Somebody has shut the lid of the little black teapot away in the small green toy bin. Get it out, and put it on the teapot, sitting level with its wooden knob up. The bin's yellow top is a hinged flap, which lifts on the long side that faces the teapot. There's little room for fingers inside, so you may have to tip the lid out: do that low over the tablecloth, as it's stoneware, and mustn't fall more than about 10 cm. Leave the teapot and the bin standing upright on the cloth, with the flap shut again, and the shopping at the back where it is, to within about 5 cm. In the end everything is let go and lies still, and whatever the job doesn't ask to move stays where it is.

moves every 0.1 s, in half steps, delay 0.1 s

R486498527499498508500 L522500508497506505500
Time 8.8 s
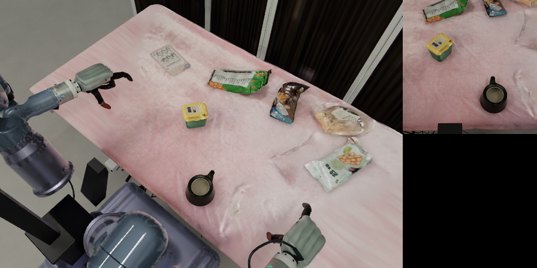C558 R557705309476558577576462553106e526626234 L434702413558582502565453559102e357633397

R475496554497498518500 L544500516493512511500
R469492567497496521500 L554496518493516511500
R473492564497496521500 L554496518495516512500
R471494565497496521500 L555498519495516512500
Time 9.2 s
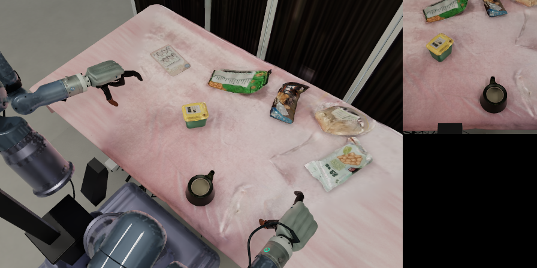C558 R551705320466557575579474555106e529623239 L443702416551586492574461555102e364626401

R471492565498496520500 L555496519495516512500
R468494565498496523500 L552500519495516512500
R468494565497496521500 L553502521495516512500
R470494564497496521500 L552504519496516511500
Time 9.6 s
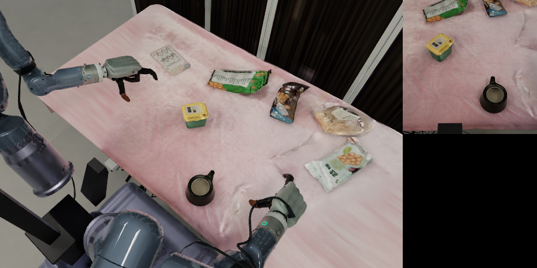C558 R545704333456552573581487558106e532619248 L454703419543589482582471549102e373618405

R467496564497496521500 L552506516496516511500
R465498565497496521500 L552512516495514512500
R463500562497496521500 L551512515496514511500
R464504561497496521500 L549516512496514511500
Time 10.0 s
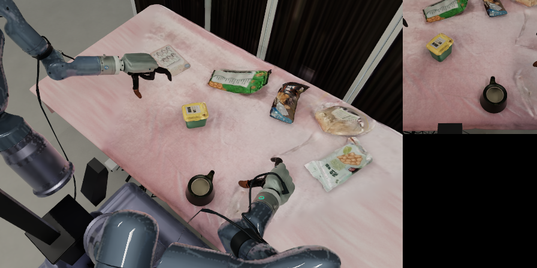C558 R538704346447547571580501560106e535616259 L464704422534590474588479542102e382614406

R463506562497496521500 L549522506496514511500
R462504560498496520500 L548522507498512510500
R460508559498496520500 L548524505496512508500
R459512560497496521500 L549528503496512508500
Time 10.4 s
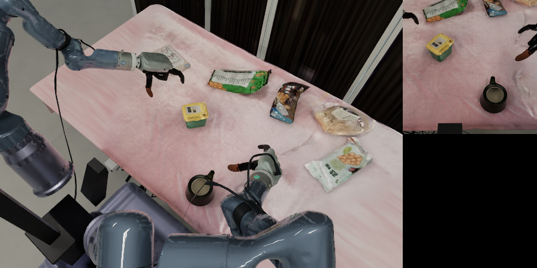C558 R531705357439540568578513562106e536615270 L474708424526591468593486535102e391616407

R459510557497496521500 L548530505496512508500
R456512557497496521500 L547530503496512508500
R455516555497496521500 L546534506498512510500
R454516554498496520500 L545534504499512511500
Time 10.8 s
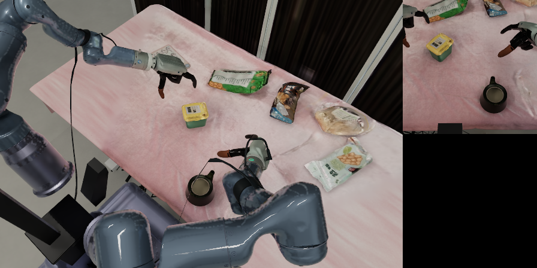C558 R522708369432532566573526563106e535616280 L483714424519591462595492529102e401621406

R455518553498496520500 L547534503500514510500
R456518554495496519500 L547534503499514508500
R458516550495496519500 L543532501499514508500
R473510530497498513500 L527522498502512506500
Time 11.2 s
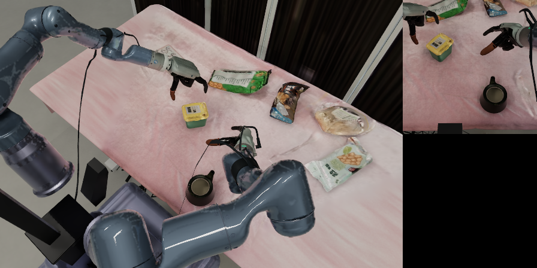C558 R514711380426524563567537564106e533618290 L492720426511590458597499523102e413627403

R478510523498500510500 L512510498503508503500
R479510525498500510500 L502504499
R478508526499498508500
R484508518498498507500
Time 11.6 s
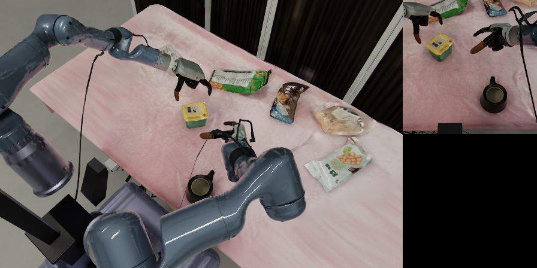C558 R510713384425520563564542564106e531620295 L494721426508591459598500520102e417630401

R487506516498498507500
R487504513
R489504512498500504500
R490506510499500506500
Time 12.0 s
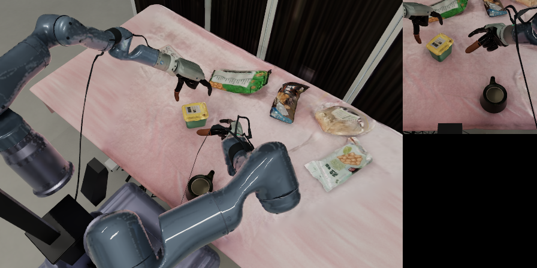C558 R507713387423518562562545564106e530621298 L494721426508591459598500519102e417630401

R490506510
R490504510500500503500
R495500507
hold
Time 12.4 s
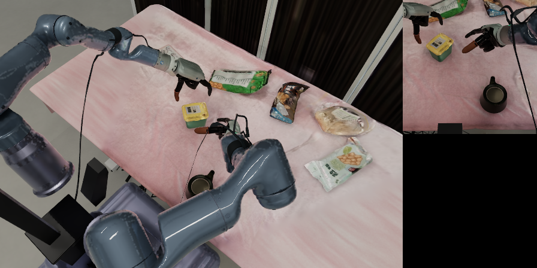C558 R506714389423516562561546564106e529622300 L494721426508591459598500519102e417630401

hold
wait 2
L502510490502498499500
L503520482502496499500
L502524477497494500500
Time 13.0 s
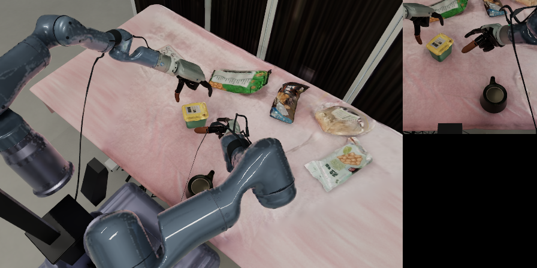C558 R506714389423517562561546564106e529622300 L494723424509591460598499519102e417631401

L502522483497494500500
L501518486
L500516490
L501514494
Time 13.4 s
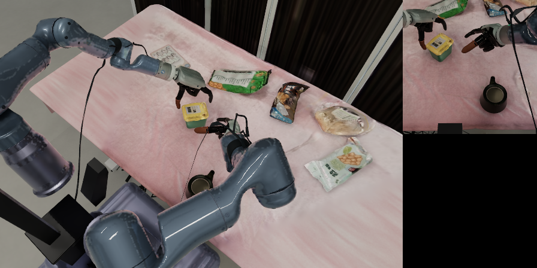C558 R506714389423517562561546564106e529622300 L495727421510591460598499521102e416632401

L499512496
L500512497
L500514497
L500512497
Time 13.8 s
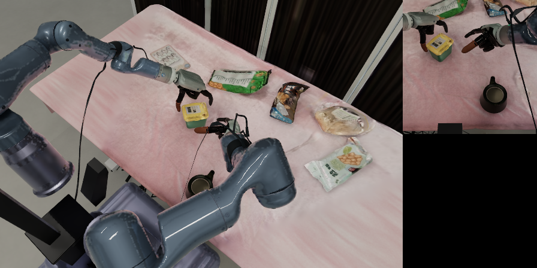C558 R506714389423517562561546564106e529622300 L495729419509591459598499521102e416634401

L500506500
hold
hold
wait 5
L498504501498498501475
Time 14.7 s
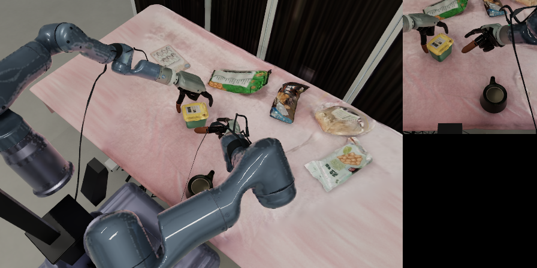C558 R506714389423517562561546564106e529622300 L495730419510591459598499522102e416635401

L498506501498498501475
L498504501500498500491
L497504500
L496504498498492501500
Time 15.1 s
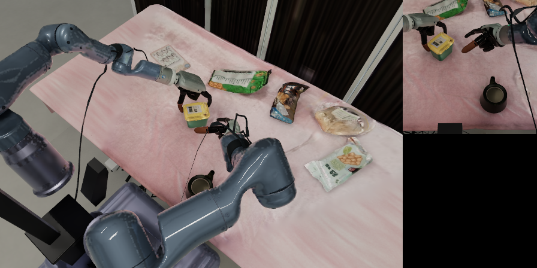C558 R506714389423517562561546564106e529622300 L495730420511591459597499523087e415635401

L493504498500486503500
L492504496498476501506
L491504495496470501500
L488504489490464500500
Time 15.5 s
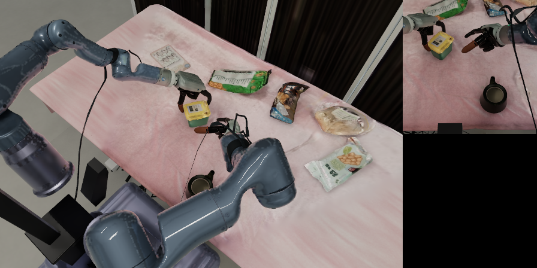C558 R506714389423517562561546564106e529622300 L495730421516592464593497536087e413634402

L489504486490464500500
L490504488496466501500
L491504489498468501500
L494502489498470501500
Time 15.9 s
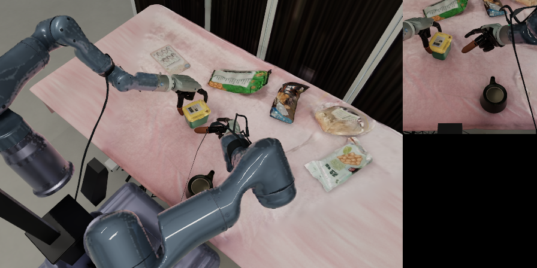C558 R506714389423517562561546564106e529622300 L493730420525591466581499558087e417631401

L495502488498470501500
L497504487498476501500
L497504490498480501500
L496504493498490501500
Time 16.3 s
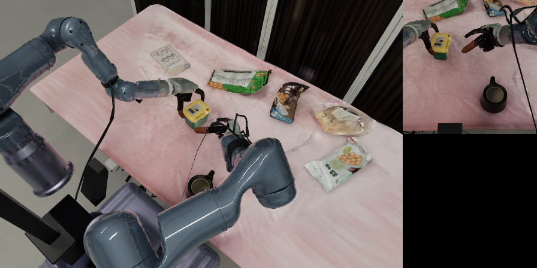C558 R506714389423517562561546564106e529622300 L492730419531591471569499572087e423629398

L498502494
L499502496
L499504496
L499504496
L498504494
L499502496
L499502496
L497502497
L497502497
L497502497
L502502499500500500521
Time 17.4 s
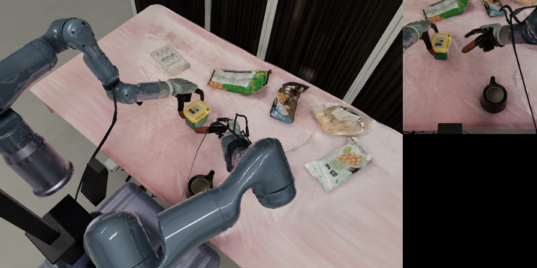C558 R506714389423517562561546564106e529622300 L493730419531591471568500573087e424629397

L504502502500500500521
L495500512490500490510
L487492529482500478500
R493518504506498498500 L482496535480498475500
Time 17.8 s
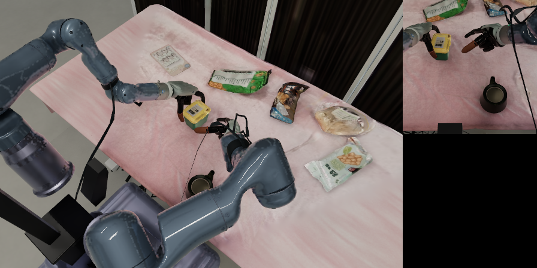C558 R506714389423517562561546564106e529624299 L492731418536585463569502572096e419632399

R485534507512496495500 L487502529480498475500
R478544508513498497500 L494508521478500474500
R480542511515498496500 L496516517478500474500
R482540510515498496500 L495518512480498475500
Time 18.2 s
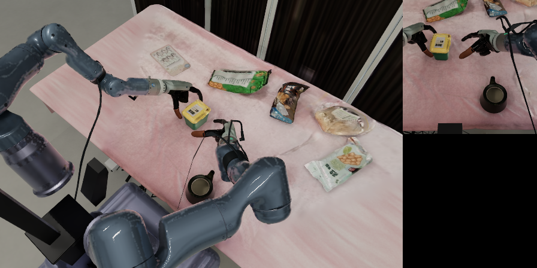C558 R502722391422514561561538570106e529636296 L491732420551569448570502572096e404643403

R484534508512498495500 L495518512482498478500
R489522506509500495500 L496512511490500485500
R491516508506500498500 L501510507501502494500
R492516509 L507502502
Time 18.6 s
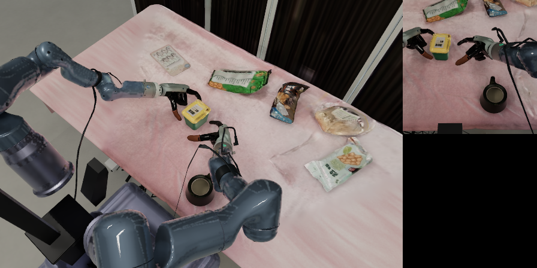C558 R500727392422512561561532572106e527648293 L490736421558557442569502572096e398653400

R489514509504500499500 L510498500500500497500
R491508505 L510496502
R492506506 L508496504
R495504509 L510496500
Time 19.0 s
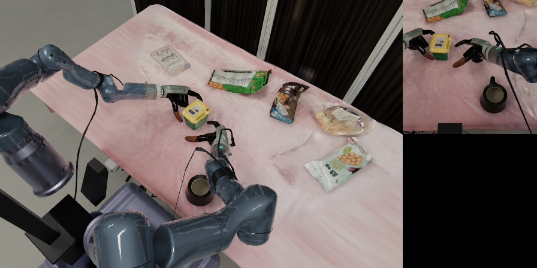C558 R498729393422511561561530573106e525652293 L491737420558557441570503572096e399654399

R490506510 L512496498
R489506509 L512496498
R495502507 L507496502
R498498504 L504494505
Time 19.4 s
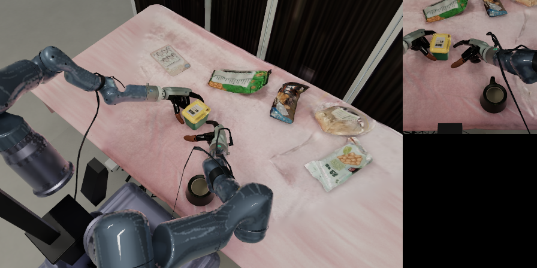C558 R497730395422511561561530573106e524653294 L493738418558557441570503571096e400655399

L502492509
L502492509
L502494509
L502494509
L502494509
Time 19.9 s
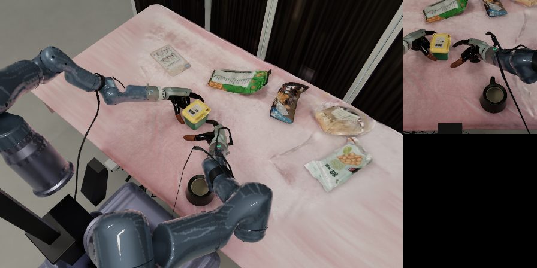C558 R497730395422511561561530573106e524653294 L493737418558557442570502572096e400655399

L501494504
L501496504
hold
hold
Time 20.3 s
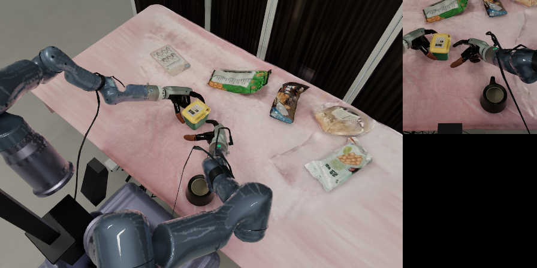C558 R497730395422511561562530573106e524653294 L493737419559557442569502572096e400655399

hold
hold
L500500497500502497462
L499498496500502497462
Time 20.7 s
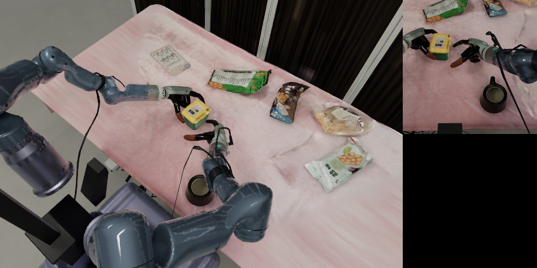C558 R497730395422511561562530573106e524653294 L493736419559556442570501572083e400655399

L499502496500502500483
L499502496497500500489
R491500505 L499500498500500500489
R485498510 L499500498500500500489
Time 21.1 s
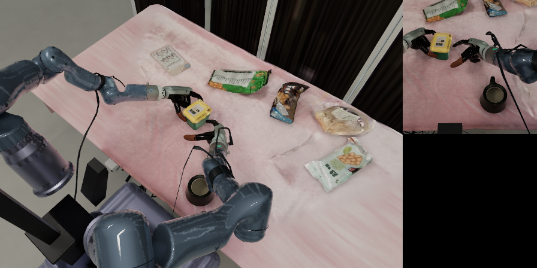C558 R497730396422511562562530573106e524653295 L493736419559556442570500571079e400655399

R482496510
R485496507
R490490503
R493482501
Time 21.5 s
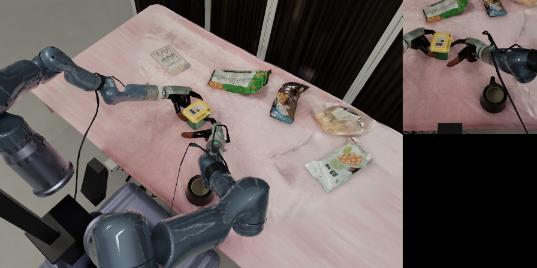C558 R495729397423511562563530572106e524652297 L493736419559556442570501572079e399655399

R494476499
R494474499
R491472505
R488468507
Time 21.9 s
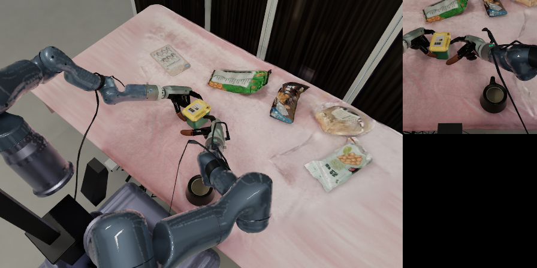C558 R494725397423511562562530572106e525647298 L493736419559556442570501571079e399655399

R483462514
R478460518
R472462523
R475468523
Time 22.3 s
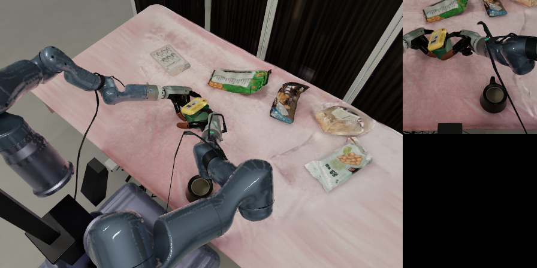C558 R490717401422511561561530573106e525642303 L493736419559556442570501571079e399655399

R479476522
R481482521
R489492512
R497496505
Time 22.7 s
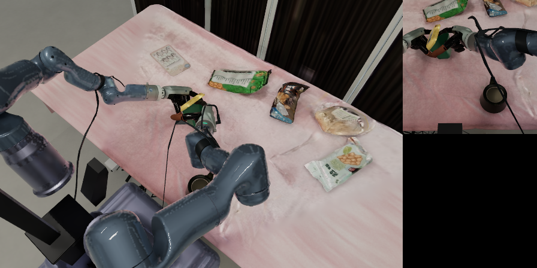C558 R486714405422511562562531572106e524638306 L493736419559556442570501571079e399655399

R517500483
R536504465
R554500455499496493500
R561496452499492486500
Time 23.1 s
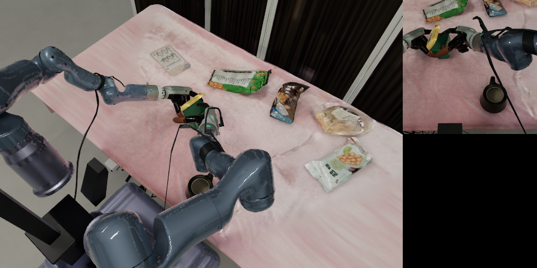C558 R492714399421512560561529574106e526637302 L493736419559556442570501571078e399655399

R546496465500494487500
R546496465499492486500
R546492462499488483500
R556492464499490483500
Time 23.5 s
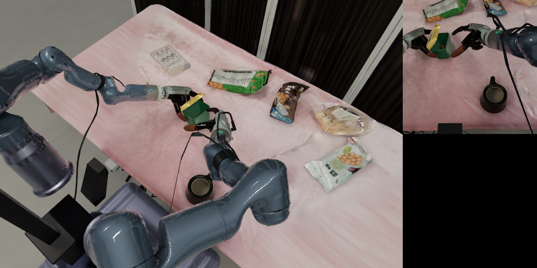C558 R501712392419521555559523578106e531633295 L493736419559556442570501571078e399655399

R534498475500494490500
R523498478499494493500
R523498478499494493500
R529496481500494490500
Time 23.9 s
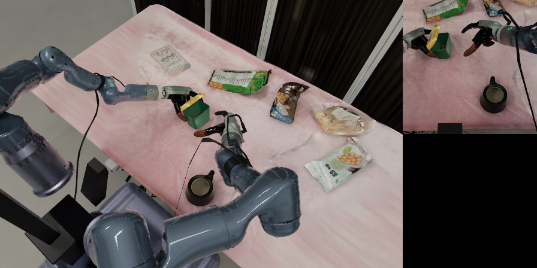C558 R507711388418527551556519580106e533630290 L493736419559556442570501571078e399655399

R523496484499496493500
R518496488499496496500
R517498489499498496500
R517498489501498494500
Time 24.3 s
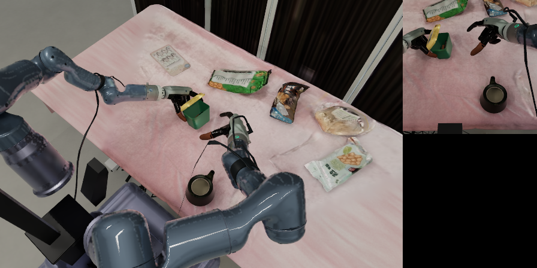C558 R510711385418530548554518582106e534628287 L493736419559556442570501571078e399655399

R517498489501498494500
R515498487499496496500
R511498491
R509500495
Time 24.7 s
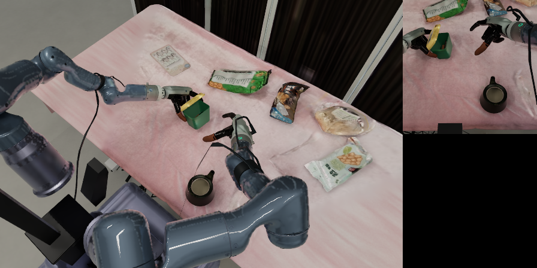C558 R512710384417532546553516583106e535628286 L493736419559556442570501571078e399655399

R506502498
R506502498
R507500499
R504500499
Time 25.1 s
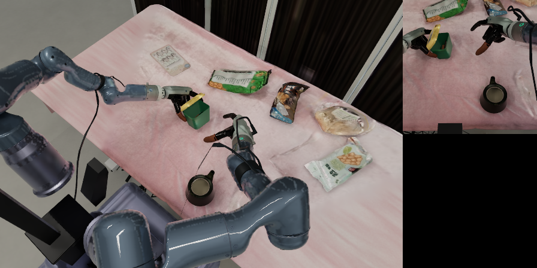C558 R512710383418532546553516583106e535627285 L493736419559556442570501571078e400654399

hold
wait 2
R519496485500492487500 L503492503508512506490
R537490469500484474500 L504482505514526514490
R548488463500480469500 L505478512521530516490
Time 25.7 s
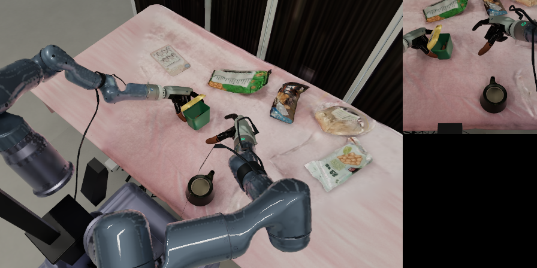C558 R516709380419540542550512586106e535626282 L493736417551560438576502565078e402652400

R543488462499478470500 L507478518526530515490
R541488461500478472500 L509484511527528514490
R542488460500480472500 L509488508529528513490
R542490460500480472500 L512486505526526512490
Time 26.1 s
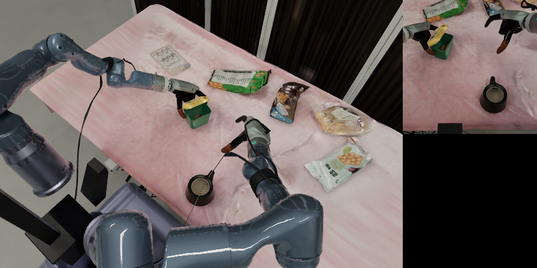C558 R526707373424557530538502593106e536623274 L494733418531575442587501549078e409644401

R543488462499478470500 L512484505527526511490
R543488462499480470500 L515480503528526508490
R546488462499480470500 L513482500528526508490
R525494477500488484500 L515482496528526508490
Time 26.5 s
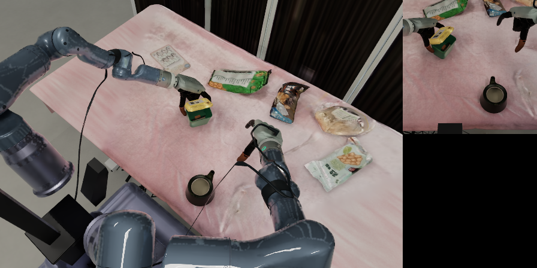C558 R534705365435574518522496597106e536623266 L496732418514588454595501531078e414638401

R508498494 L516480494529524507490
R496502501 L516482492529524504490
L520480489525522502490
L518482488527520501490
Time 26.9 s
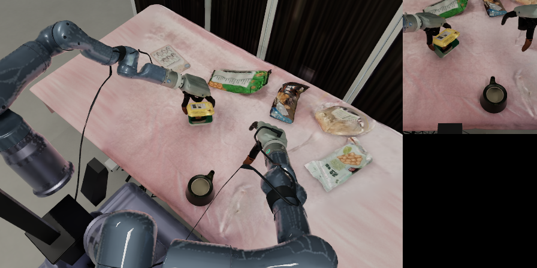C558 R536704364436574517521495598106e536625262 L499730416502596473599501513078e415635401

L520482486528520500490
L516484482523518499490
L514486483526518500490
L515488480526518497490
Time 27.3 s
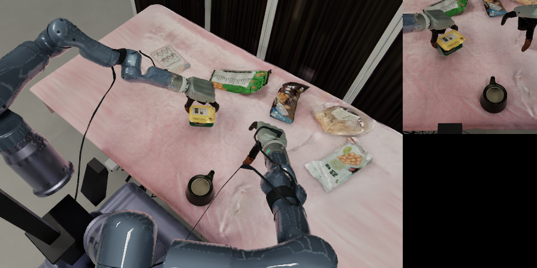C558 R535704364435574517521495598106e536625263 L502727414498600498600502495078e414634402

L516492472522516495490
L515492474526518494490
L516488482531518493490
L515490480531518493490
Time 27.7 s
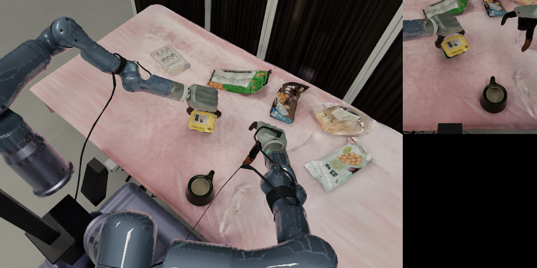C558 R535704364435574517521495598106e536625263 L504727409501598517598502481078e418633401

L513490479529518491490
L511496475530518489490
L508498475530518489490
L507500474530518489490
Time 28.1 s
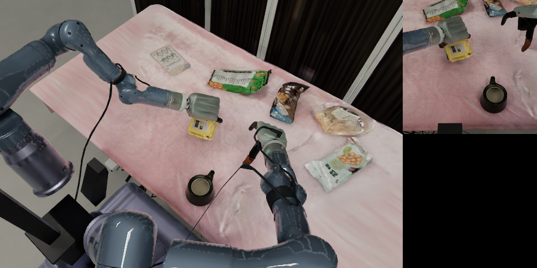C558 R535704364435574517521495598106e536625263 L505727404511592539595502468078e422633398

L508500475531518487490
L504502476530516486490
L502500477530516486490
L499498480529514484490
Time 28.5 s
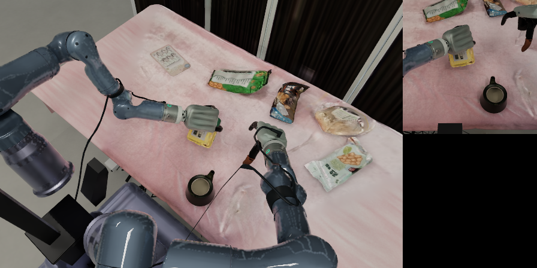C558 R535704364435574517521495598106e536625263 L506727400524579556590504456078e424639396

L500492482530514483490
L497490484530514483490
L496490485530514483490
L493490485530514480490
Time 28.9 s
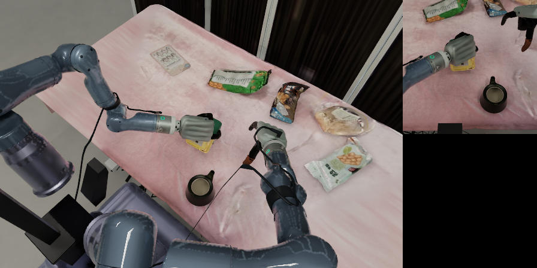C558 R535704364435574517521495598106e536625263 L505726396539561569585505447078e423648393

L494492484530514480490
L493494485526510481490
L493494488524508482490
L494494489520506486490
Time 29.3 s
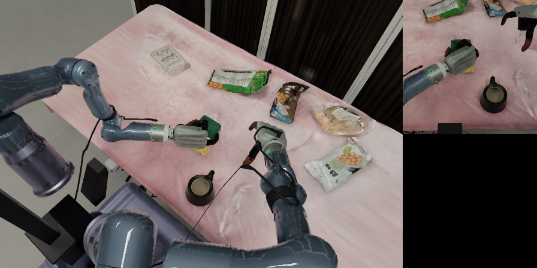C558 R535704364435574517521495598106e536625263 L504725393552541575581506441078e421657389

L494496489517506486490
L494494492520508483490
L492496491521508485490
L496496495511504491490
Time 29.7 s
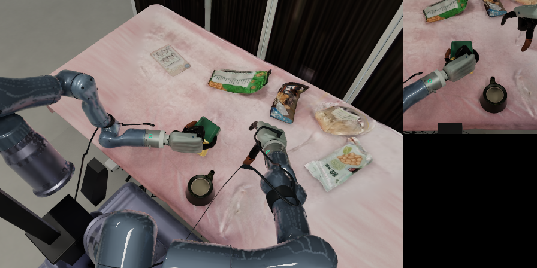C558 R535704364435574517521495598106e536625263 L503725390559525577578508438078e419663385

L499496498
L500494503
L500494503
L501494504
L499494506
L500496503
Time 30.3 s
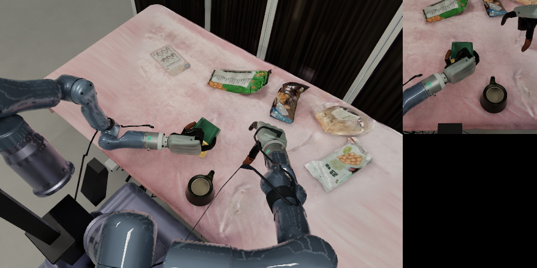C558 R535704364435574517521495598106e536625263 L503725390560524576577507437078e418665384

L500498503
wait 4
L502500509488492507490
L506502516476486515490
L509500521470484517490
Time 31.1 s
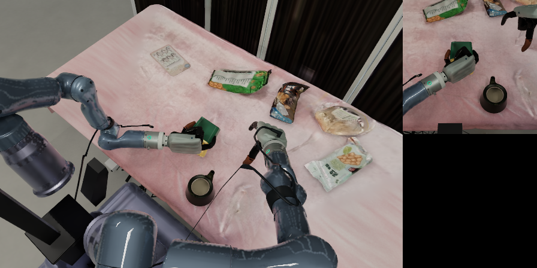C558 R535704364435574517521495598106e536625263 L503725392555533577580505441078e419661386

L510502518470486520490
L508502516470486520490
L508502516470486517490
L508504516469484515490
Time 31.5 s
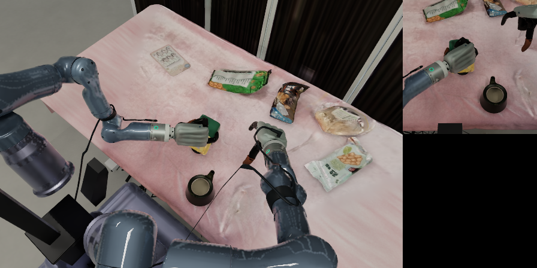C558 R535704364435574517521495598106e536625263 L504726395541556572586504449078e422651392

L506506516469484515490
L504504517470484514490
L502504519470484514490
L501502520469482513490
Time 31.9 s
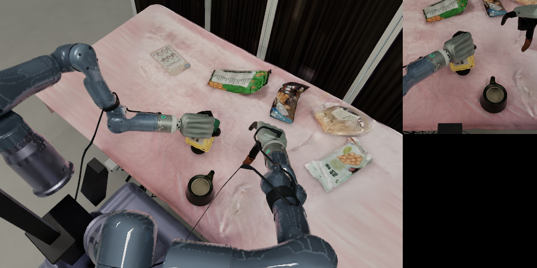C558 R535704364435574517521495598106e536625263 L505727399526575561591502459078e423643395

L501498523470482511490
L498496525470480511490
L496494527470480511490
L493494526471480509490
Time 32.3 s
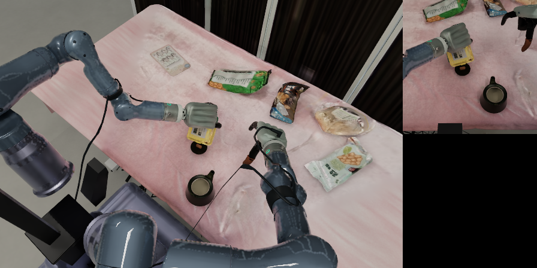C558 R535704364435574517521495598106e536625263 L504727404511588545596502473078e422637397

L493494526471480506490
L490496529470478504490
L489498530470478504490
L489500530470478504490
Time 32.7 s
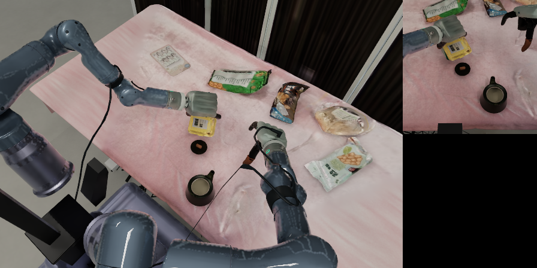C558 R535704364435574517521495598106e536625263 L503726409503597526599500488078e419632400

L487500529470476504490
L484500528471476503490
L485502526472476500490
L483504524470476499490
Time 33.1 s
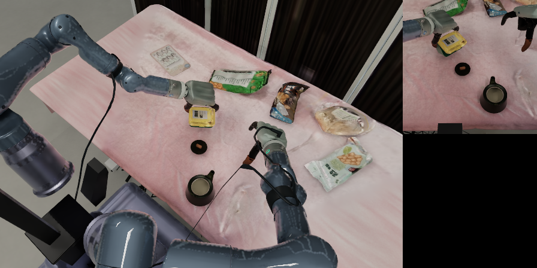C558 R535704364435574517521495598106e536625263 L500726415499600505600501505078e415631402

L482506522472474497490
L481506521473474496490
L483506517472474494490
R477500519 L484506516474476493490
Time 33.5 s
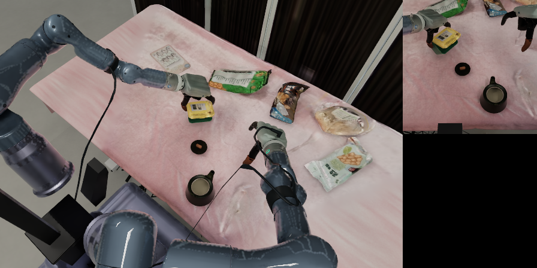C558 R535704364435574517521495598106e536623265 L497727419503599485597500523078e410634403

R455500540 L486506514476478493490
R455496540 L489508506482484497490
R459498539 L488510502481484495490
R453500544 L490508500478480492490
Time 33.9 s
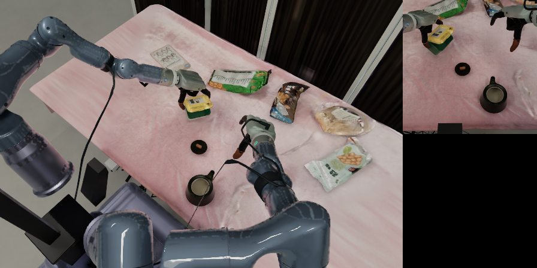C558 R528705371435574518522496598106e536618276 L494728422511595472593500537078e405637404

R452498539 L488510502484484493490
R455500540 L492508499484484493490
R450502544 L490508500482480491490
R452500539 L491508502485482491490
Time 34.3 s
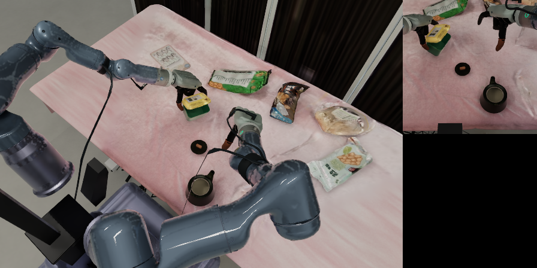C558 R518705380436574518521495598106e532613289 L492729424520591463587500549078e401640404

R454500538 L493510498485482491490
R449502542497500500500 L493510495483480488490
R452500539 L495508494485482491490
R458500540 L494514492487480490490
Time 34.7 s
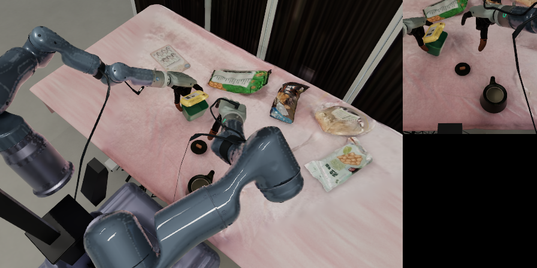C558 R508705388435574516520496598106e527611301 L490731425532585458580500560078e397645404

R458502540 L495514491487480487490
R455498540 L494518489487482490490
R464500532 L498512491491486492490
R473500527 L501508492493490495490
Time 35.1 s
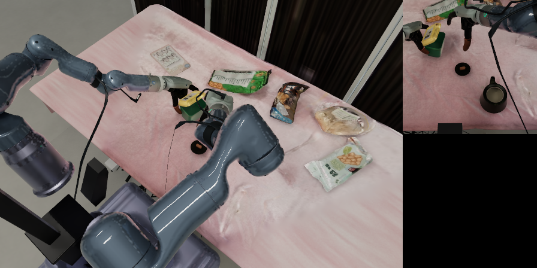C558 R500705396435575516521497598106e521610310 L489733424543579457571500570078e394649402

R475500520 L501508492495494497490
R480500517 L502506493495496497490
R486500514 L501506494497496497490
R487500513 L501504494497496497490
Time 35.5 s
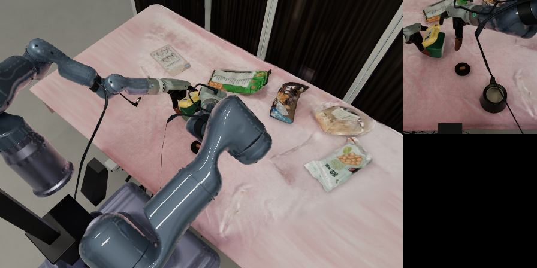C558 R496705399435575516521497598106e517610314 L489734424546577457568500573078e393652401

R489500512 L502504493
R489500509 L502504493496498498490
R494500505 L502508496
L502512496
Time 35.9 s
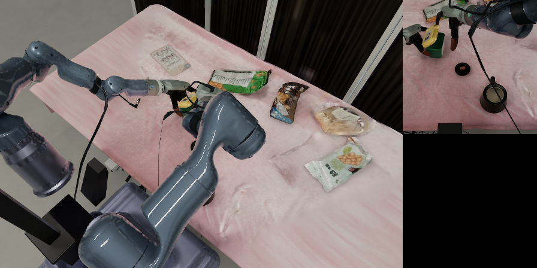C558 R494705401435575516521497598106e515610316 L488735424548576457566500575078e393653401

L502508493
L502506490
L502504490
L502504490
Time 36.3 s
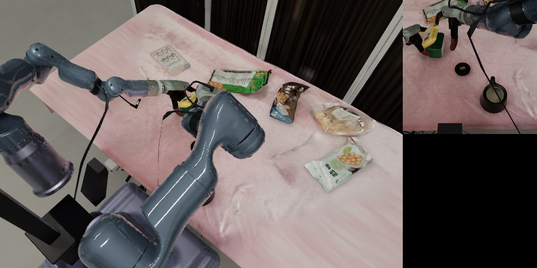C558 R494705401435575516521497598106e515610316 L489736424549576457566500575078e393654400

L502504490
L502504490
L501504492
L501502492
L501502492
L501502494
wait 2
R487512521
R473524543
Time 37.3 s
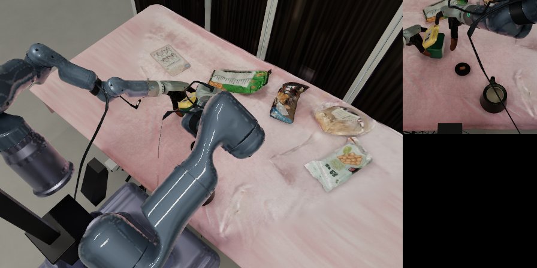C558 R494706403436575517522496598106e513611318 L489736424549576457566500575078e393654400

R460532543
R461534535
R480536514
R499538496
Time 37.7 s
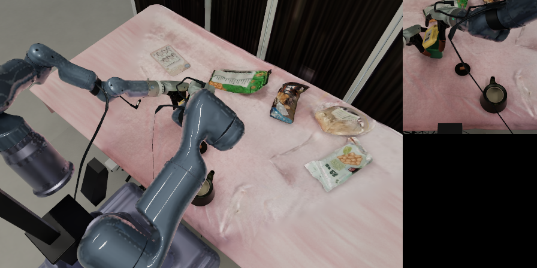C558 R487712410436575516521496598106e508617323 L489736424549576457566500575078e393654400

R517532483
R523524478
R523522478
R521526478
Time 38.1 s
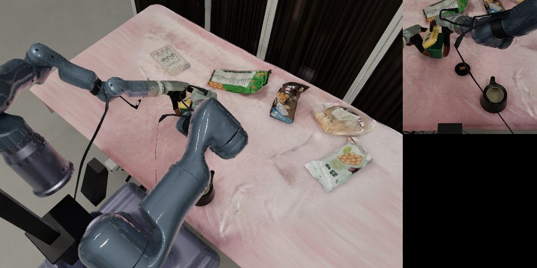C558 R492718406436575517521496598106e511623321 L489736424549576457566500575078e393654400

R516530479
R515532480
R506526492
R500518500
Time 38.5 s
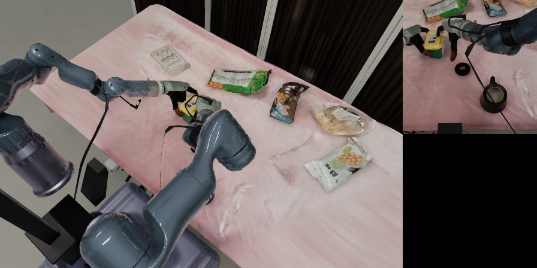C558 R494724403436575516521497598106e514627319 L489736424549576457566500575078e393654400

R497514503
R498512501
R500506500
R499504498
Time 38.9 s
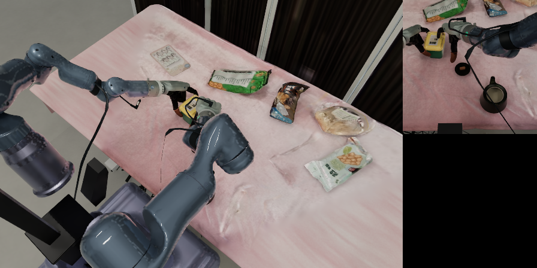C558 R494726404436575517521496598106e514629319 L489736424549576457566500575078e393654400

R501492494
R504480492
R510464487
R519454485
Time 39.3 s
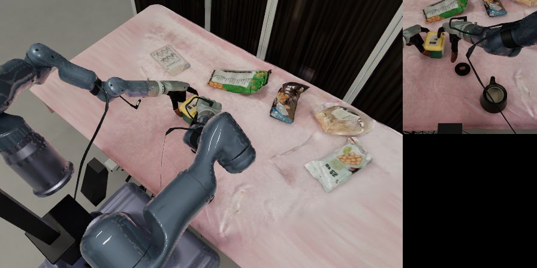C558 R495722402435574516521497598106e515627318 L489736424549576457566500575078e393654400

R515470490
R507490496
R497502497
hold
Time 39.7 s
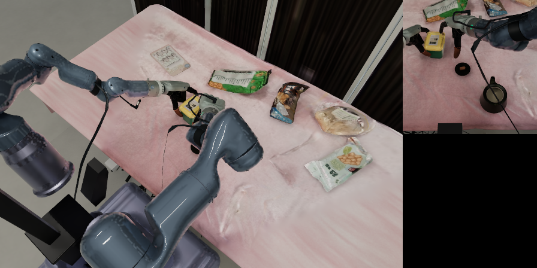C558 R497718401436575517521496598106e517623316 L489736424549576457566500575078e393654400

hold
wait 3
R501504492504488492460 L500502497500500500530
R501508486506474485460 L500502497500500500530
R503508485508468481460 L500500497500500500517
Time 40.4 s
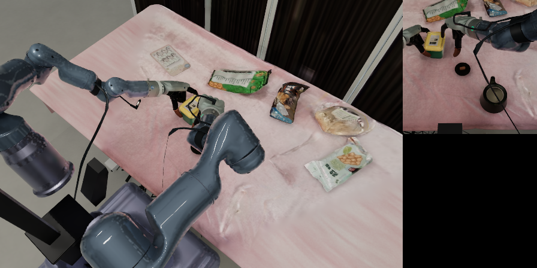C558 R496720399438578512512494599064e519624315 L489737422548576456567501574094e393654400

R504506486508470478475 L499496508503500500505
R504506486508470478487 L485492523
R501506489508468478500 L469490538
R505506488508470478500 L462488545
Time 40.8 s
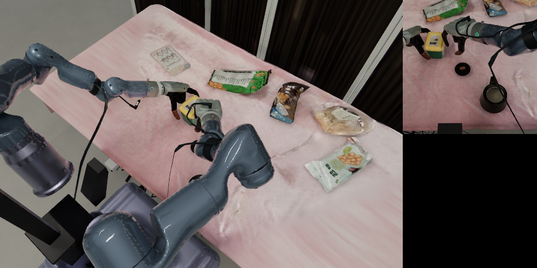C558 R497721396449586504488489599038e523628309 L486736425548576456567501574096e390654400

R503506487508470481500 L460490543
R501508486508468481500 L457482536
R505508488508468478500 L449474532
R505508488508472478500 L444462523
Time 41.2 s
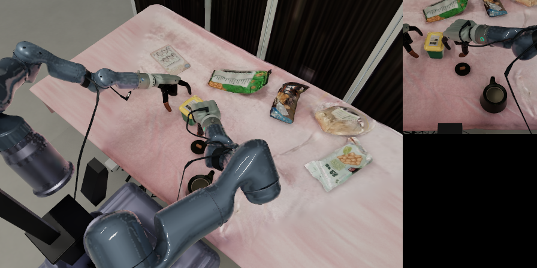C558 R497723393461592498466487593038e526631305 L478733432548576456567501574096e382651401

R504508492508474481500 L441456513
R502506493506480485500 L450460508
R505506493504478483500 L450460508
R501504494506476485500 L445456506
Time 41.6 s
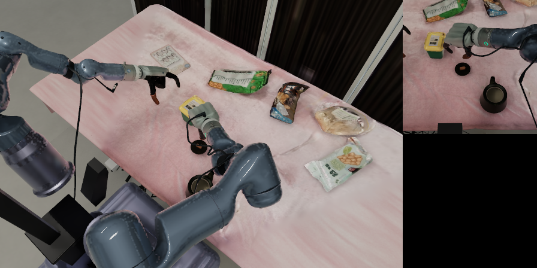C558 R497725390471596496451489586038e526632304 L468725433548576456567501574096e372644401

R505504496506478482500 L448458506
R503506495506480485500 L448458506
R502506496507480486500 L450460505
R503508495505482488500 L454464507
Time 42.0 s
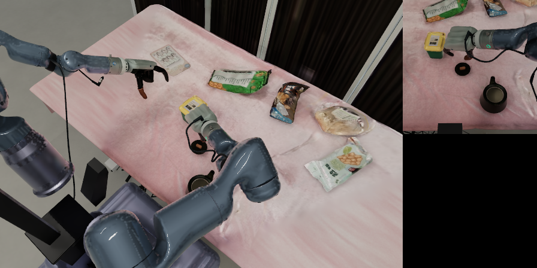C558 R499726389482598497438491578038e525631306 L457717434548576456567501574096e363637400

R497506497504488492500 L470476504
R498512494504484489500 L487488503
R500520490504482489500 L497494503
R501524489504482489500
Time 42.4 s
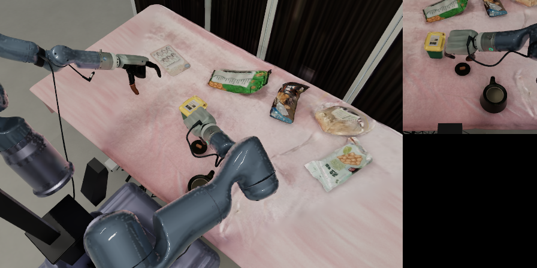C558 R499729387489599497429494570038e524632307 L453714434548576456567501574096e359634398

R499512496502490493500
R497510497502492493500
R499510498502490493500
R496514495502490493500
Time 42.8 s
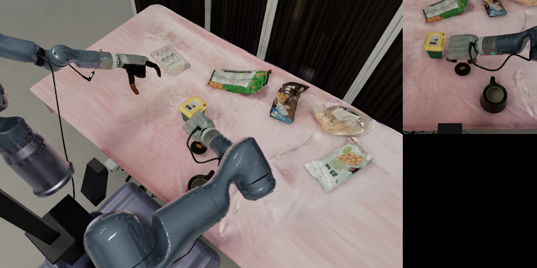C558 R499732386494600498424497565038e523634308 L453714434548576456567501574096e359634398

R500514497502490493500
R497514497503490495500
R500512497503490495500
R497504500502494499500
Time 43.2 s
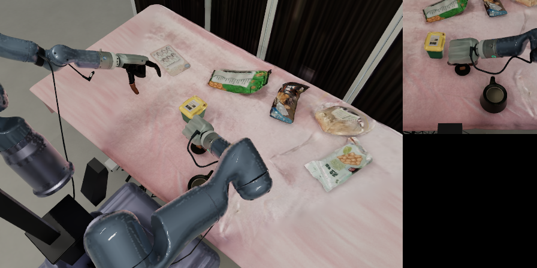C558 R498734385499600500420499560038e522636309 L453714434548576456567500574096e359634398

hold
hold
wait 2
R498506501
R498512501
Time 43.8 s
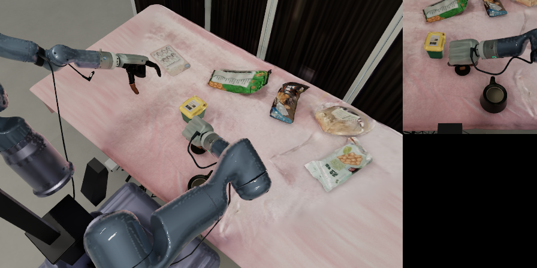C558 R499735385499600500420499560038e522637309 L453714434548576456567500574096e359634398

R497512500500498497500
R499512498
R500514500
R500514500
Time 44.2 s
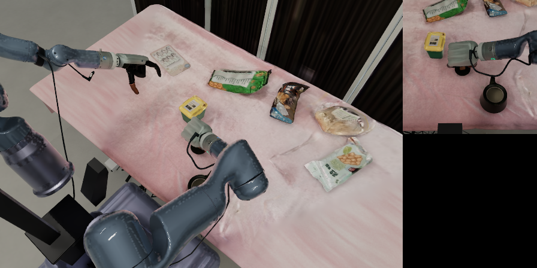C558 R498737385500600500419500559038e521639309 L453714434548576456567500574096e359634398

R500512500500498500500
R499510498
R502508499
R502508499
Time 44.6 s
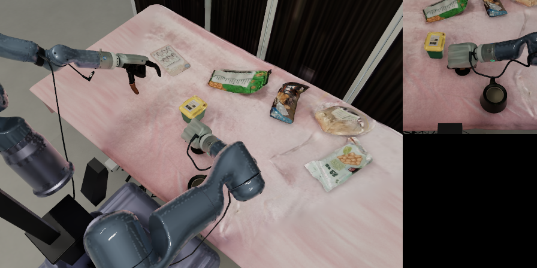C558 R498739385500600500418500558038e520641310 L453714434548576456567500574096e359634398

R502508499
R500508497
R502508499
R502510499
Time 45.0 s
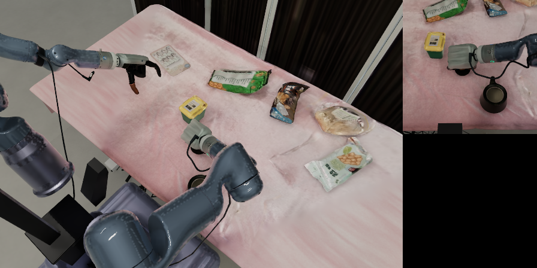C558 R498740385500600500418500558038e519642310 L453714434548576456567500574097e359634398

R502508499
R500510497
R500500500
R500500500500500500500
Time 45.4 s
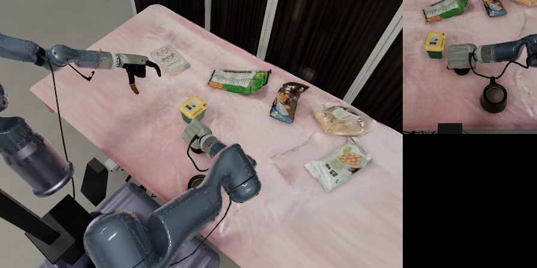C558 R498741386500600501418499558038e519643310 L453714434548576456567500574097e359634398

R500500500
hold
hold
R502502499498500501465
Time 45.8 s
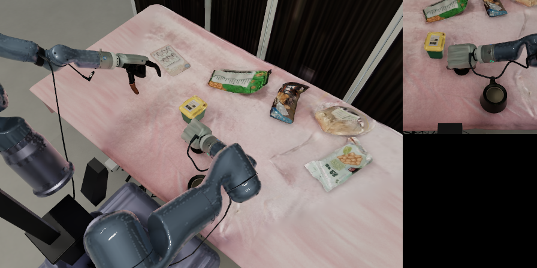C558 R498741386500600501418499558038e519643310 L453714434548576456567500574097e359634398

R500502497498500501465
R502502499500500500486
R500504497500500500486
R500502497498500501486
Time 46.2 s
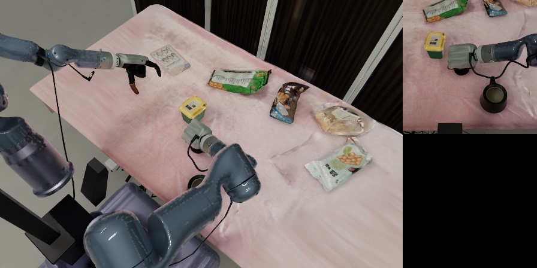C558 R498741386500600501418499558020e519643310 L453714434548576456567500574097e359634398

hold
hold
hold
hold
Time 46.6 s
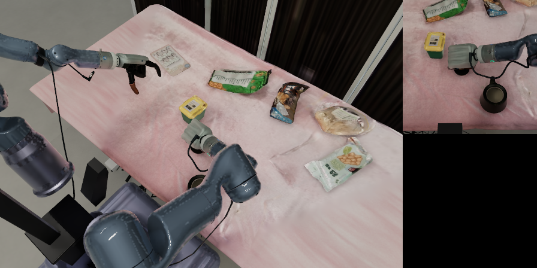C558 R498741386499600501418499558020e519643310 L453714434548576456567500574097e359634398

R499492498
R500480497
R502448480500502500490
R505420468502506499490
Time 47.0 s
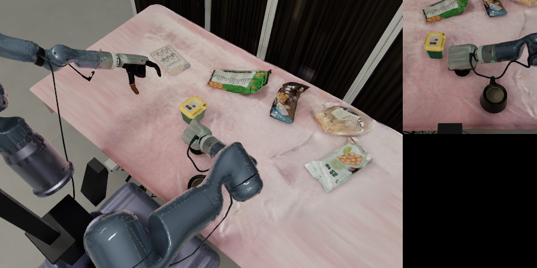C558 R498737383501600500418501557020e522638308 L453714434548576456567500574097e359634398

R506416451501508502490
R507426437500510503490
R508450431500510503490
R506468432500508503490
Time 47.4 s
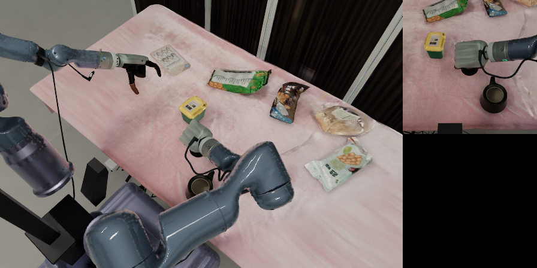C558 R498723371501600500420500560020e530625298 L453714434548576456567500574097e359634398

R506484448500506503490
R506490451501508502490
R504494442501508502490
R505498437498508504490
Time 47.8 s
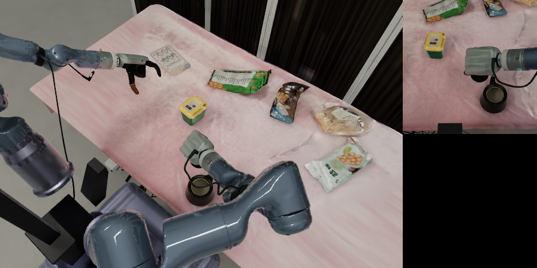C558 R499722359500600500422500563020e534622288 L453714434548576456567500574097e359634398

R506496464
R506496472
R503496472
R505498468500504500490
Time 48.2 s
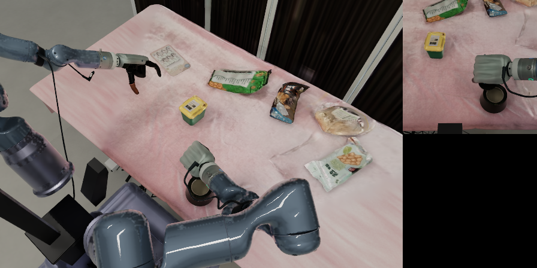C558 R499722351500600499423500564020e536621281 L453714434548576456567500574097e359634398

R504496476
R503496482
R504496486
R504498486
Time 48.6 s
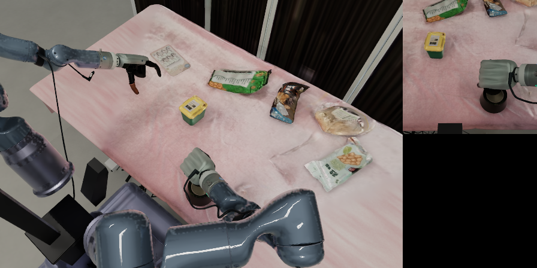C558 R500722347500600499424500565020e536621277 L453714434548576456567500574097e359634398

R503496487
R503496487502504499490
R502496490
R502496496
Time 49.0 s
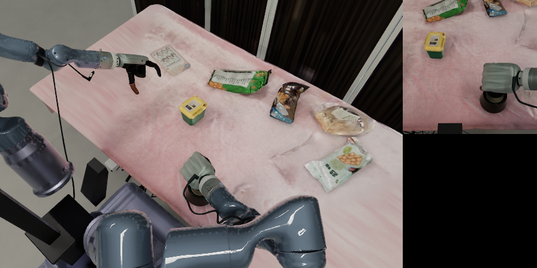C558 R500722344500600499425501566020e536621275 L453714434548576456567500574097e359634398

R504496502
R503496503
R503496503
R503496503
R503496503
R503496503
R501496502
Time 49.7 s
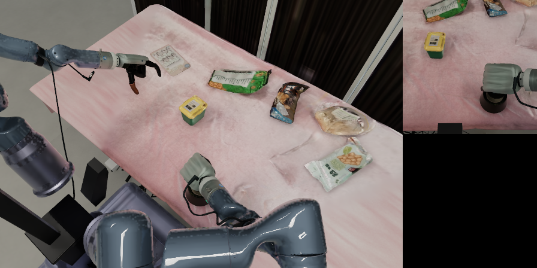C558 R500722344500600500425501566020e536621274 L453714434548576456567500574097e359634398

hold
hold
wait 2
R501506502
R501512502501500502490
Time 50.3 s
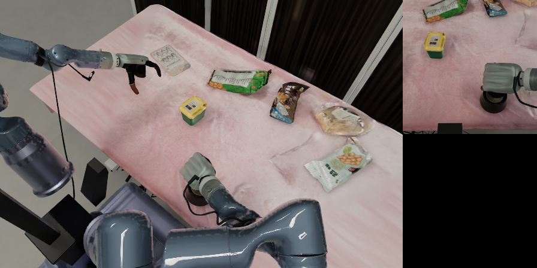C558 R500722344500600500425500567020e536621274 L453714434548576456567500574097e359634398

R501514502
R499516498
R499516498
R499512498
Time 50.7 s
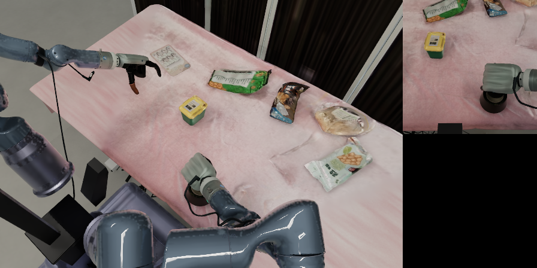C558 R500724344499600501426499567020e536623274 L453714434548576456567500574097e359634398

R500512497
R499514498
R499516498
R499514498
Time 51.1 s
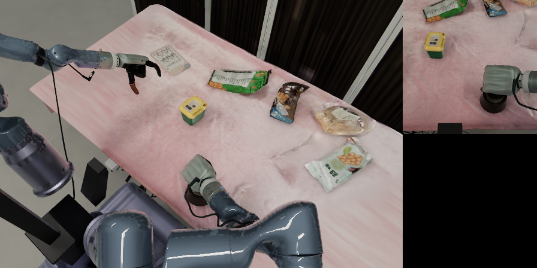C558 R500726344499600501426499567020e536625275 L453714434548576456567500574097e359634398

R500512497
R500510497
R499510498
R499512498
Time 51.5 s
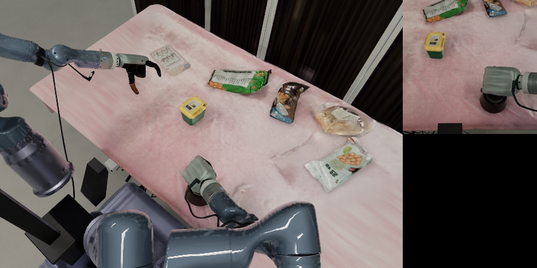C558 R500728344499600501426499567020e536627275 L453714434548576456567500574097e359634398

R497512497
R499510498
R499510498
R499510498
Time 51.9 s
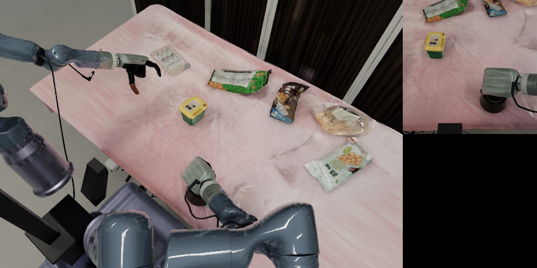C558 R500730345499600501426499567020e536628275 L453714434548576456567500574097e359634398

R497508497
R500504497
R500504497
hold
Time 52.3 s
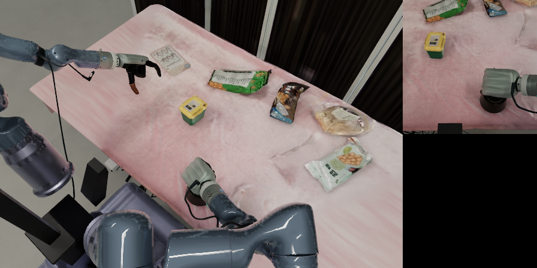C558 R500730344499600501426499567020e536629275 L453714434548576456567500574097e359634398

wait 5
R500500500500500500521
R500500500500500500521
R500496500500500500515
R500494500
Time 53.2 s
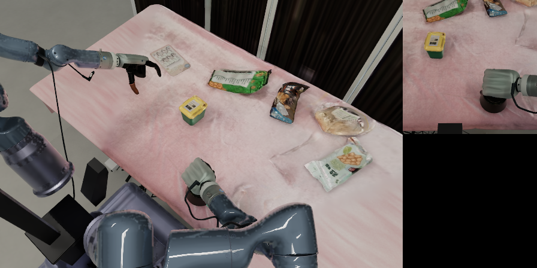C558 R500731344499600500425499567028e536628275 L453714434548576456567500574097e359634398

R500476500
R501462502
R505454503
R507456499
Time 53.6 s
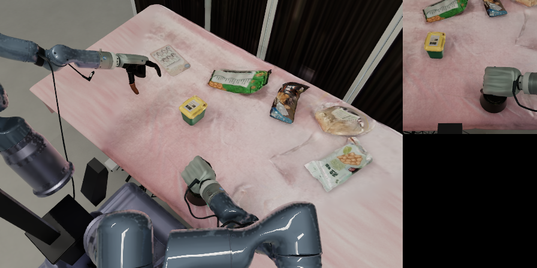C558 R500725344499600500425499567028e536623274 L453714434548576456567500574097e359634398

R531452487
R552446475
R571444467
R576446463
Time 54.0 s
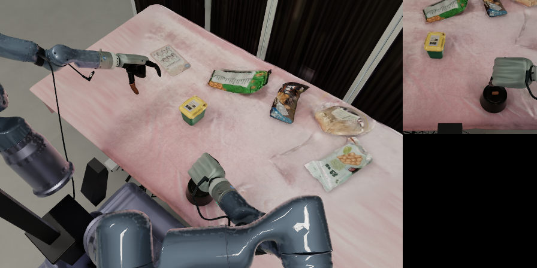C558 R509715339498600500426499567028e535612272 L453714434548576456567500574097e359634398

R579448461
R579448461
R547466479
R516486494
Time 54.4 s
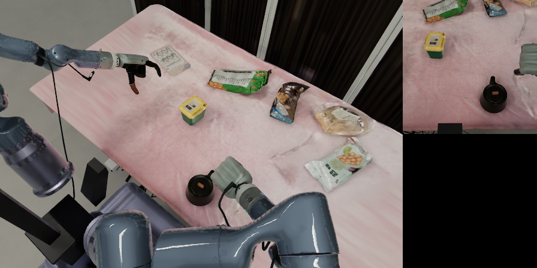C558 R523706332500600500426500567028e533604269 L453714434548576456567500574097e359634398

R496498501
R498498501
hold
hold
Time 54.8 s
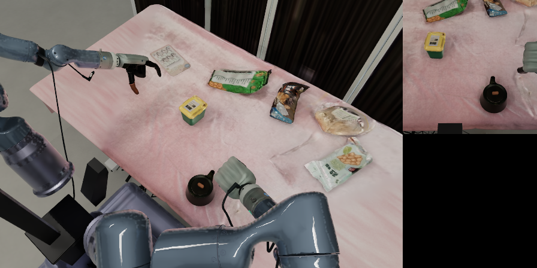C558 R523706332499600500425499567028e533603269 L453714434548576456567500574097e359634398

hold
hold
hold
hold
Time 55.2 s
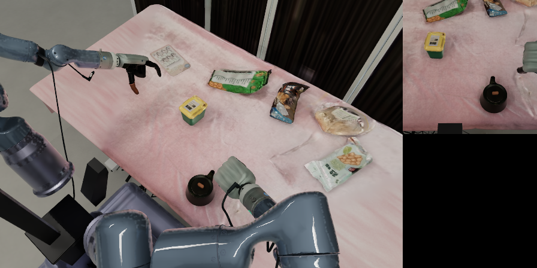C558 R523706332499600500425499567028e533603269 L453714434548576456567500574097e359634398

hold
hold
hold
hold
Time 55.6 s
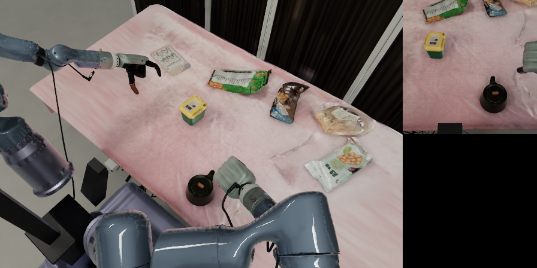C558 R523706332499600500425499567028e533603269 L453714434548576456567500574097e359634398

hold
hold
hold
hold
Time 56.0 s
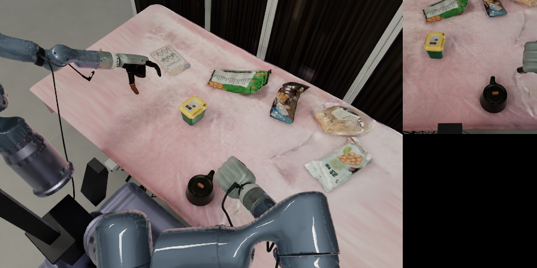C558 R523706332499600500425499567028e533603269 L453714434548576456567500574097e359634398

done
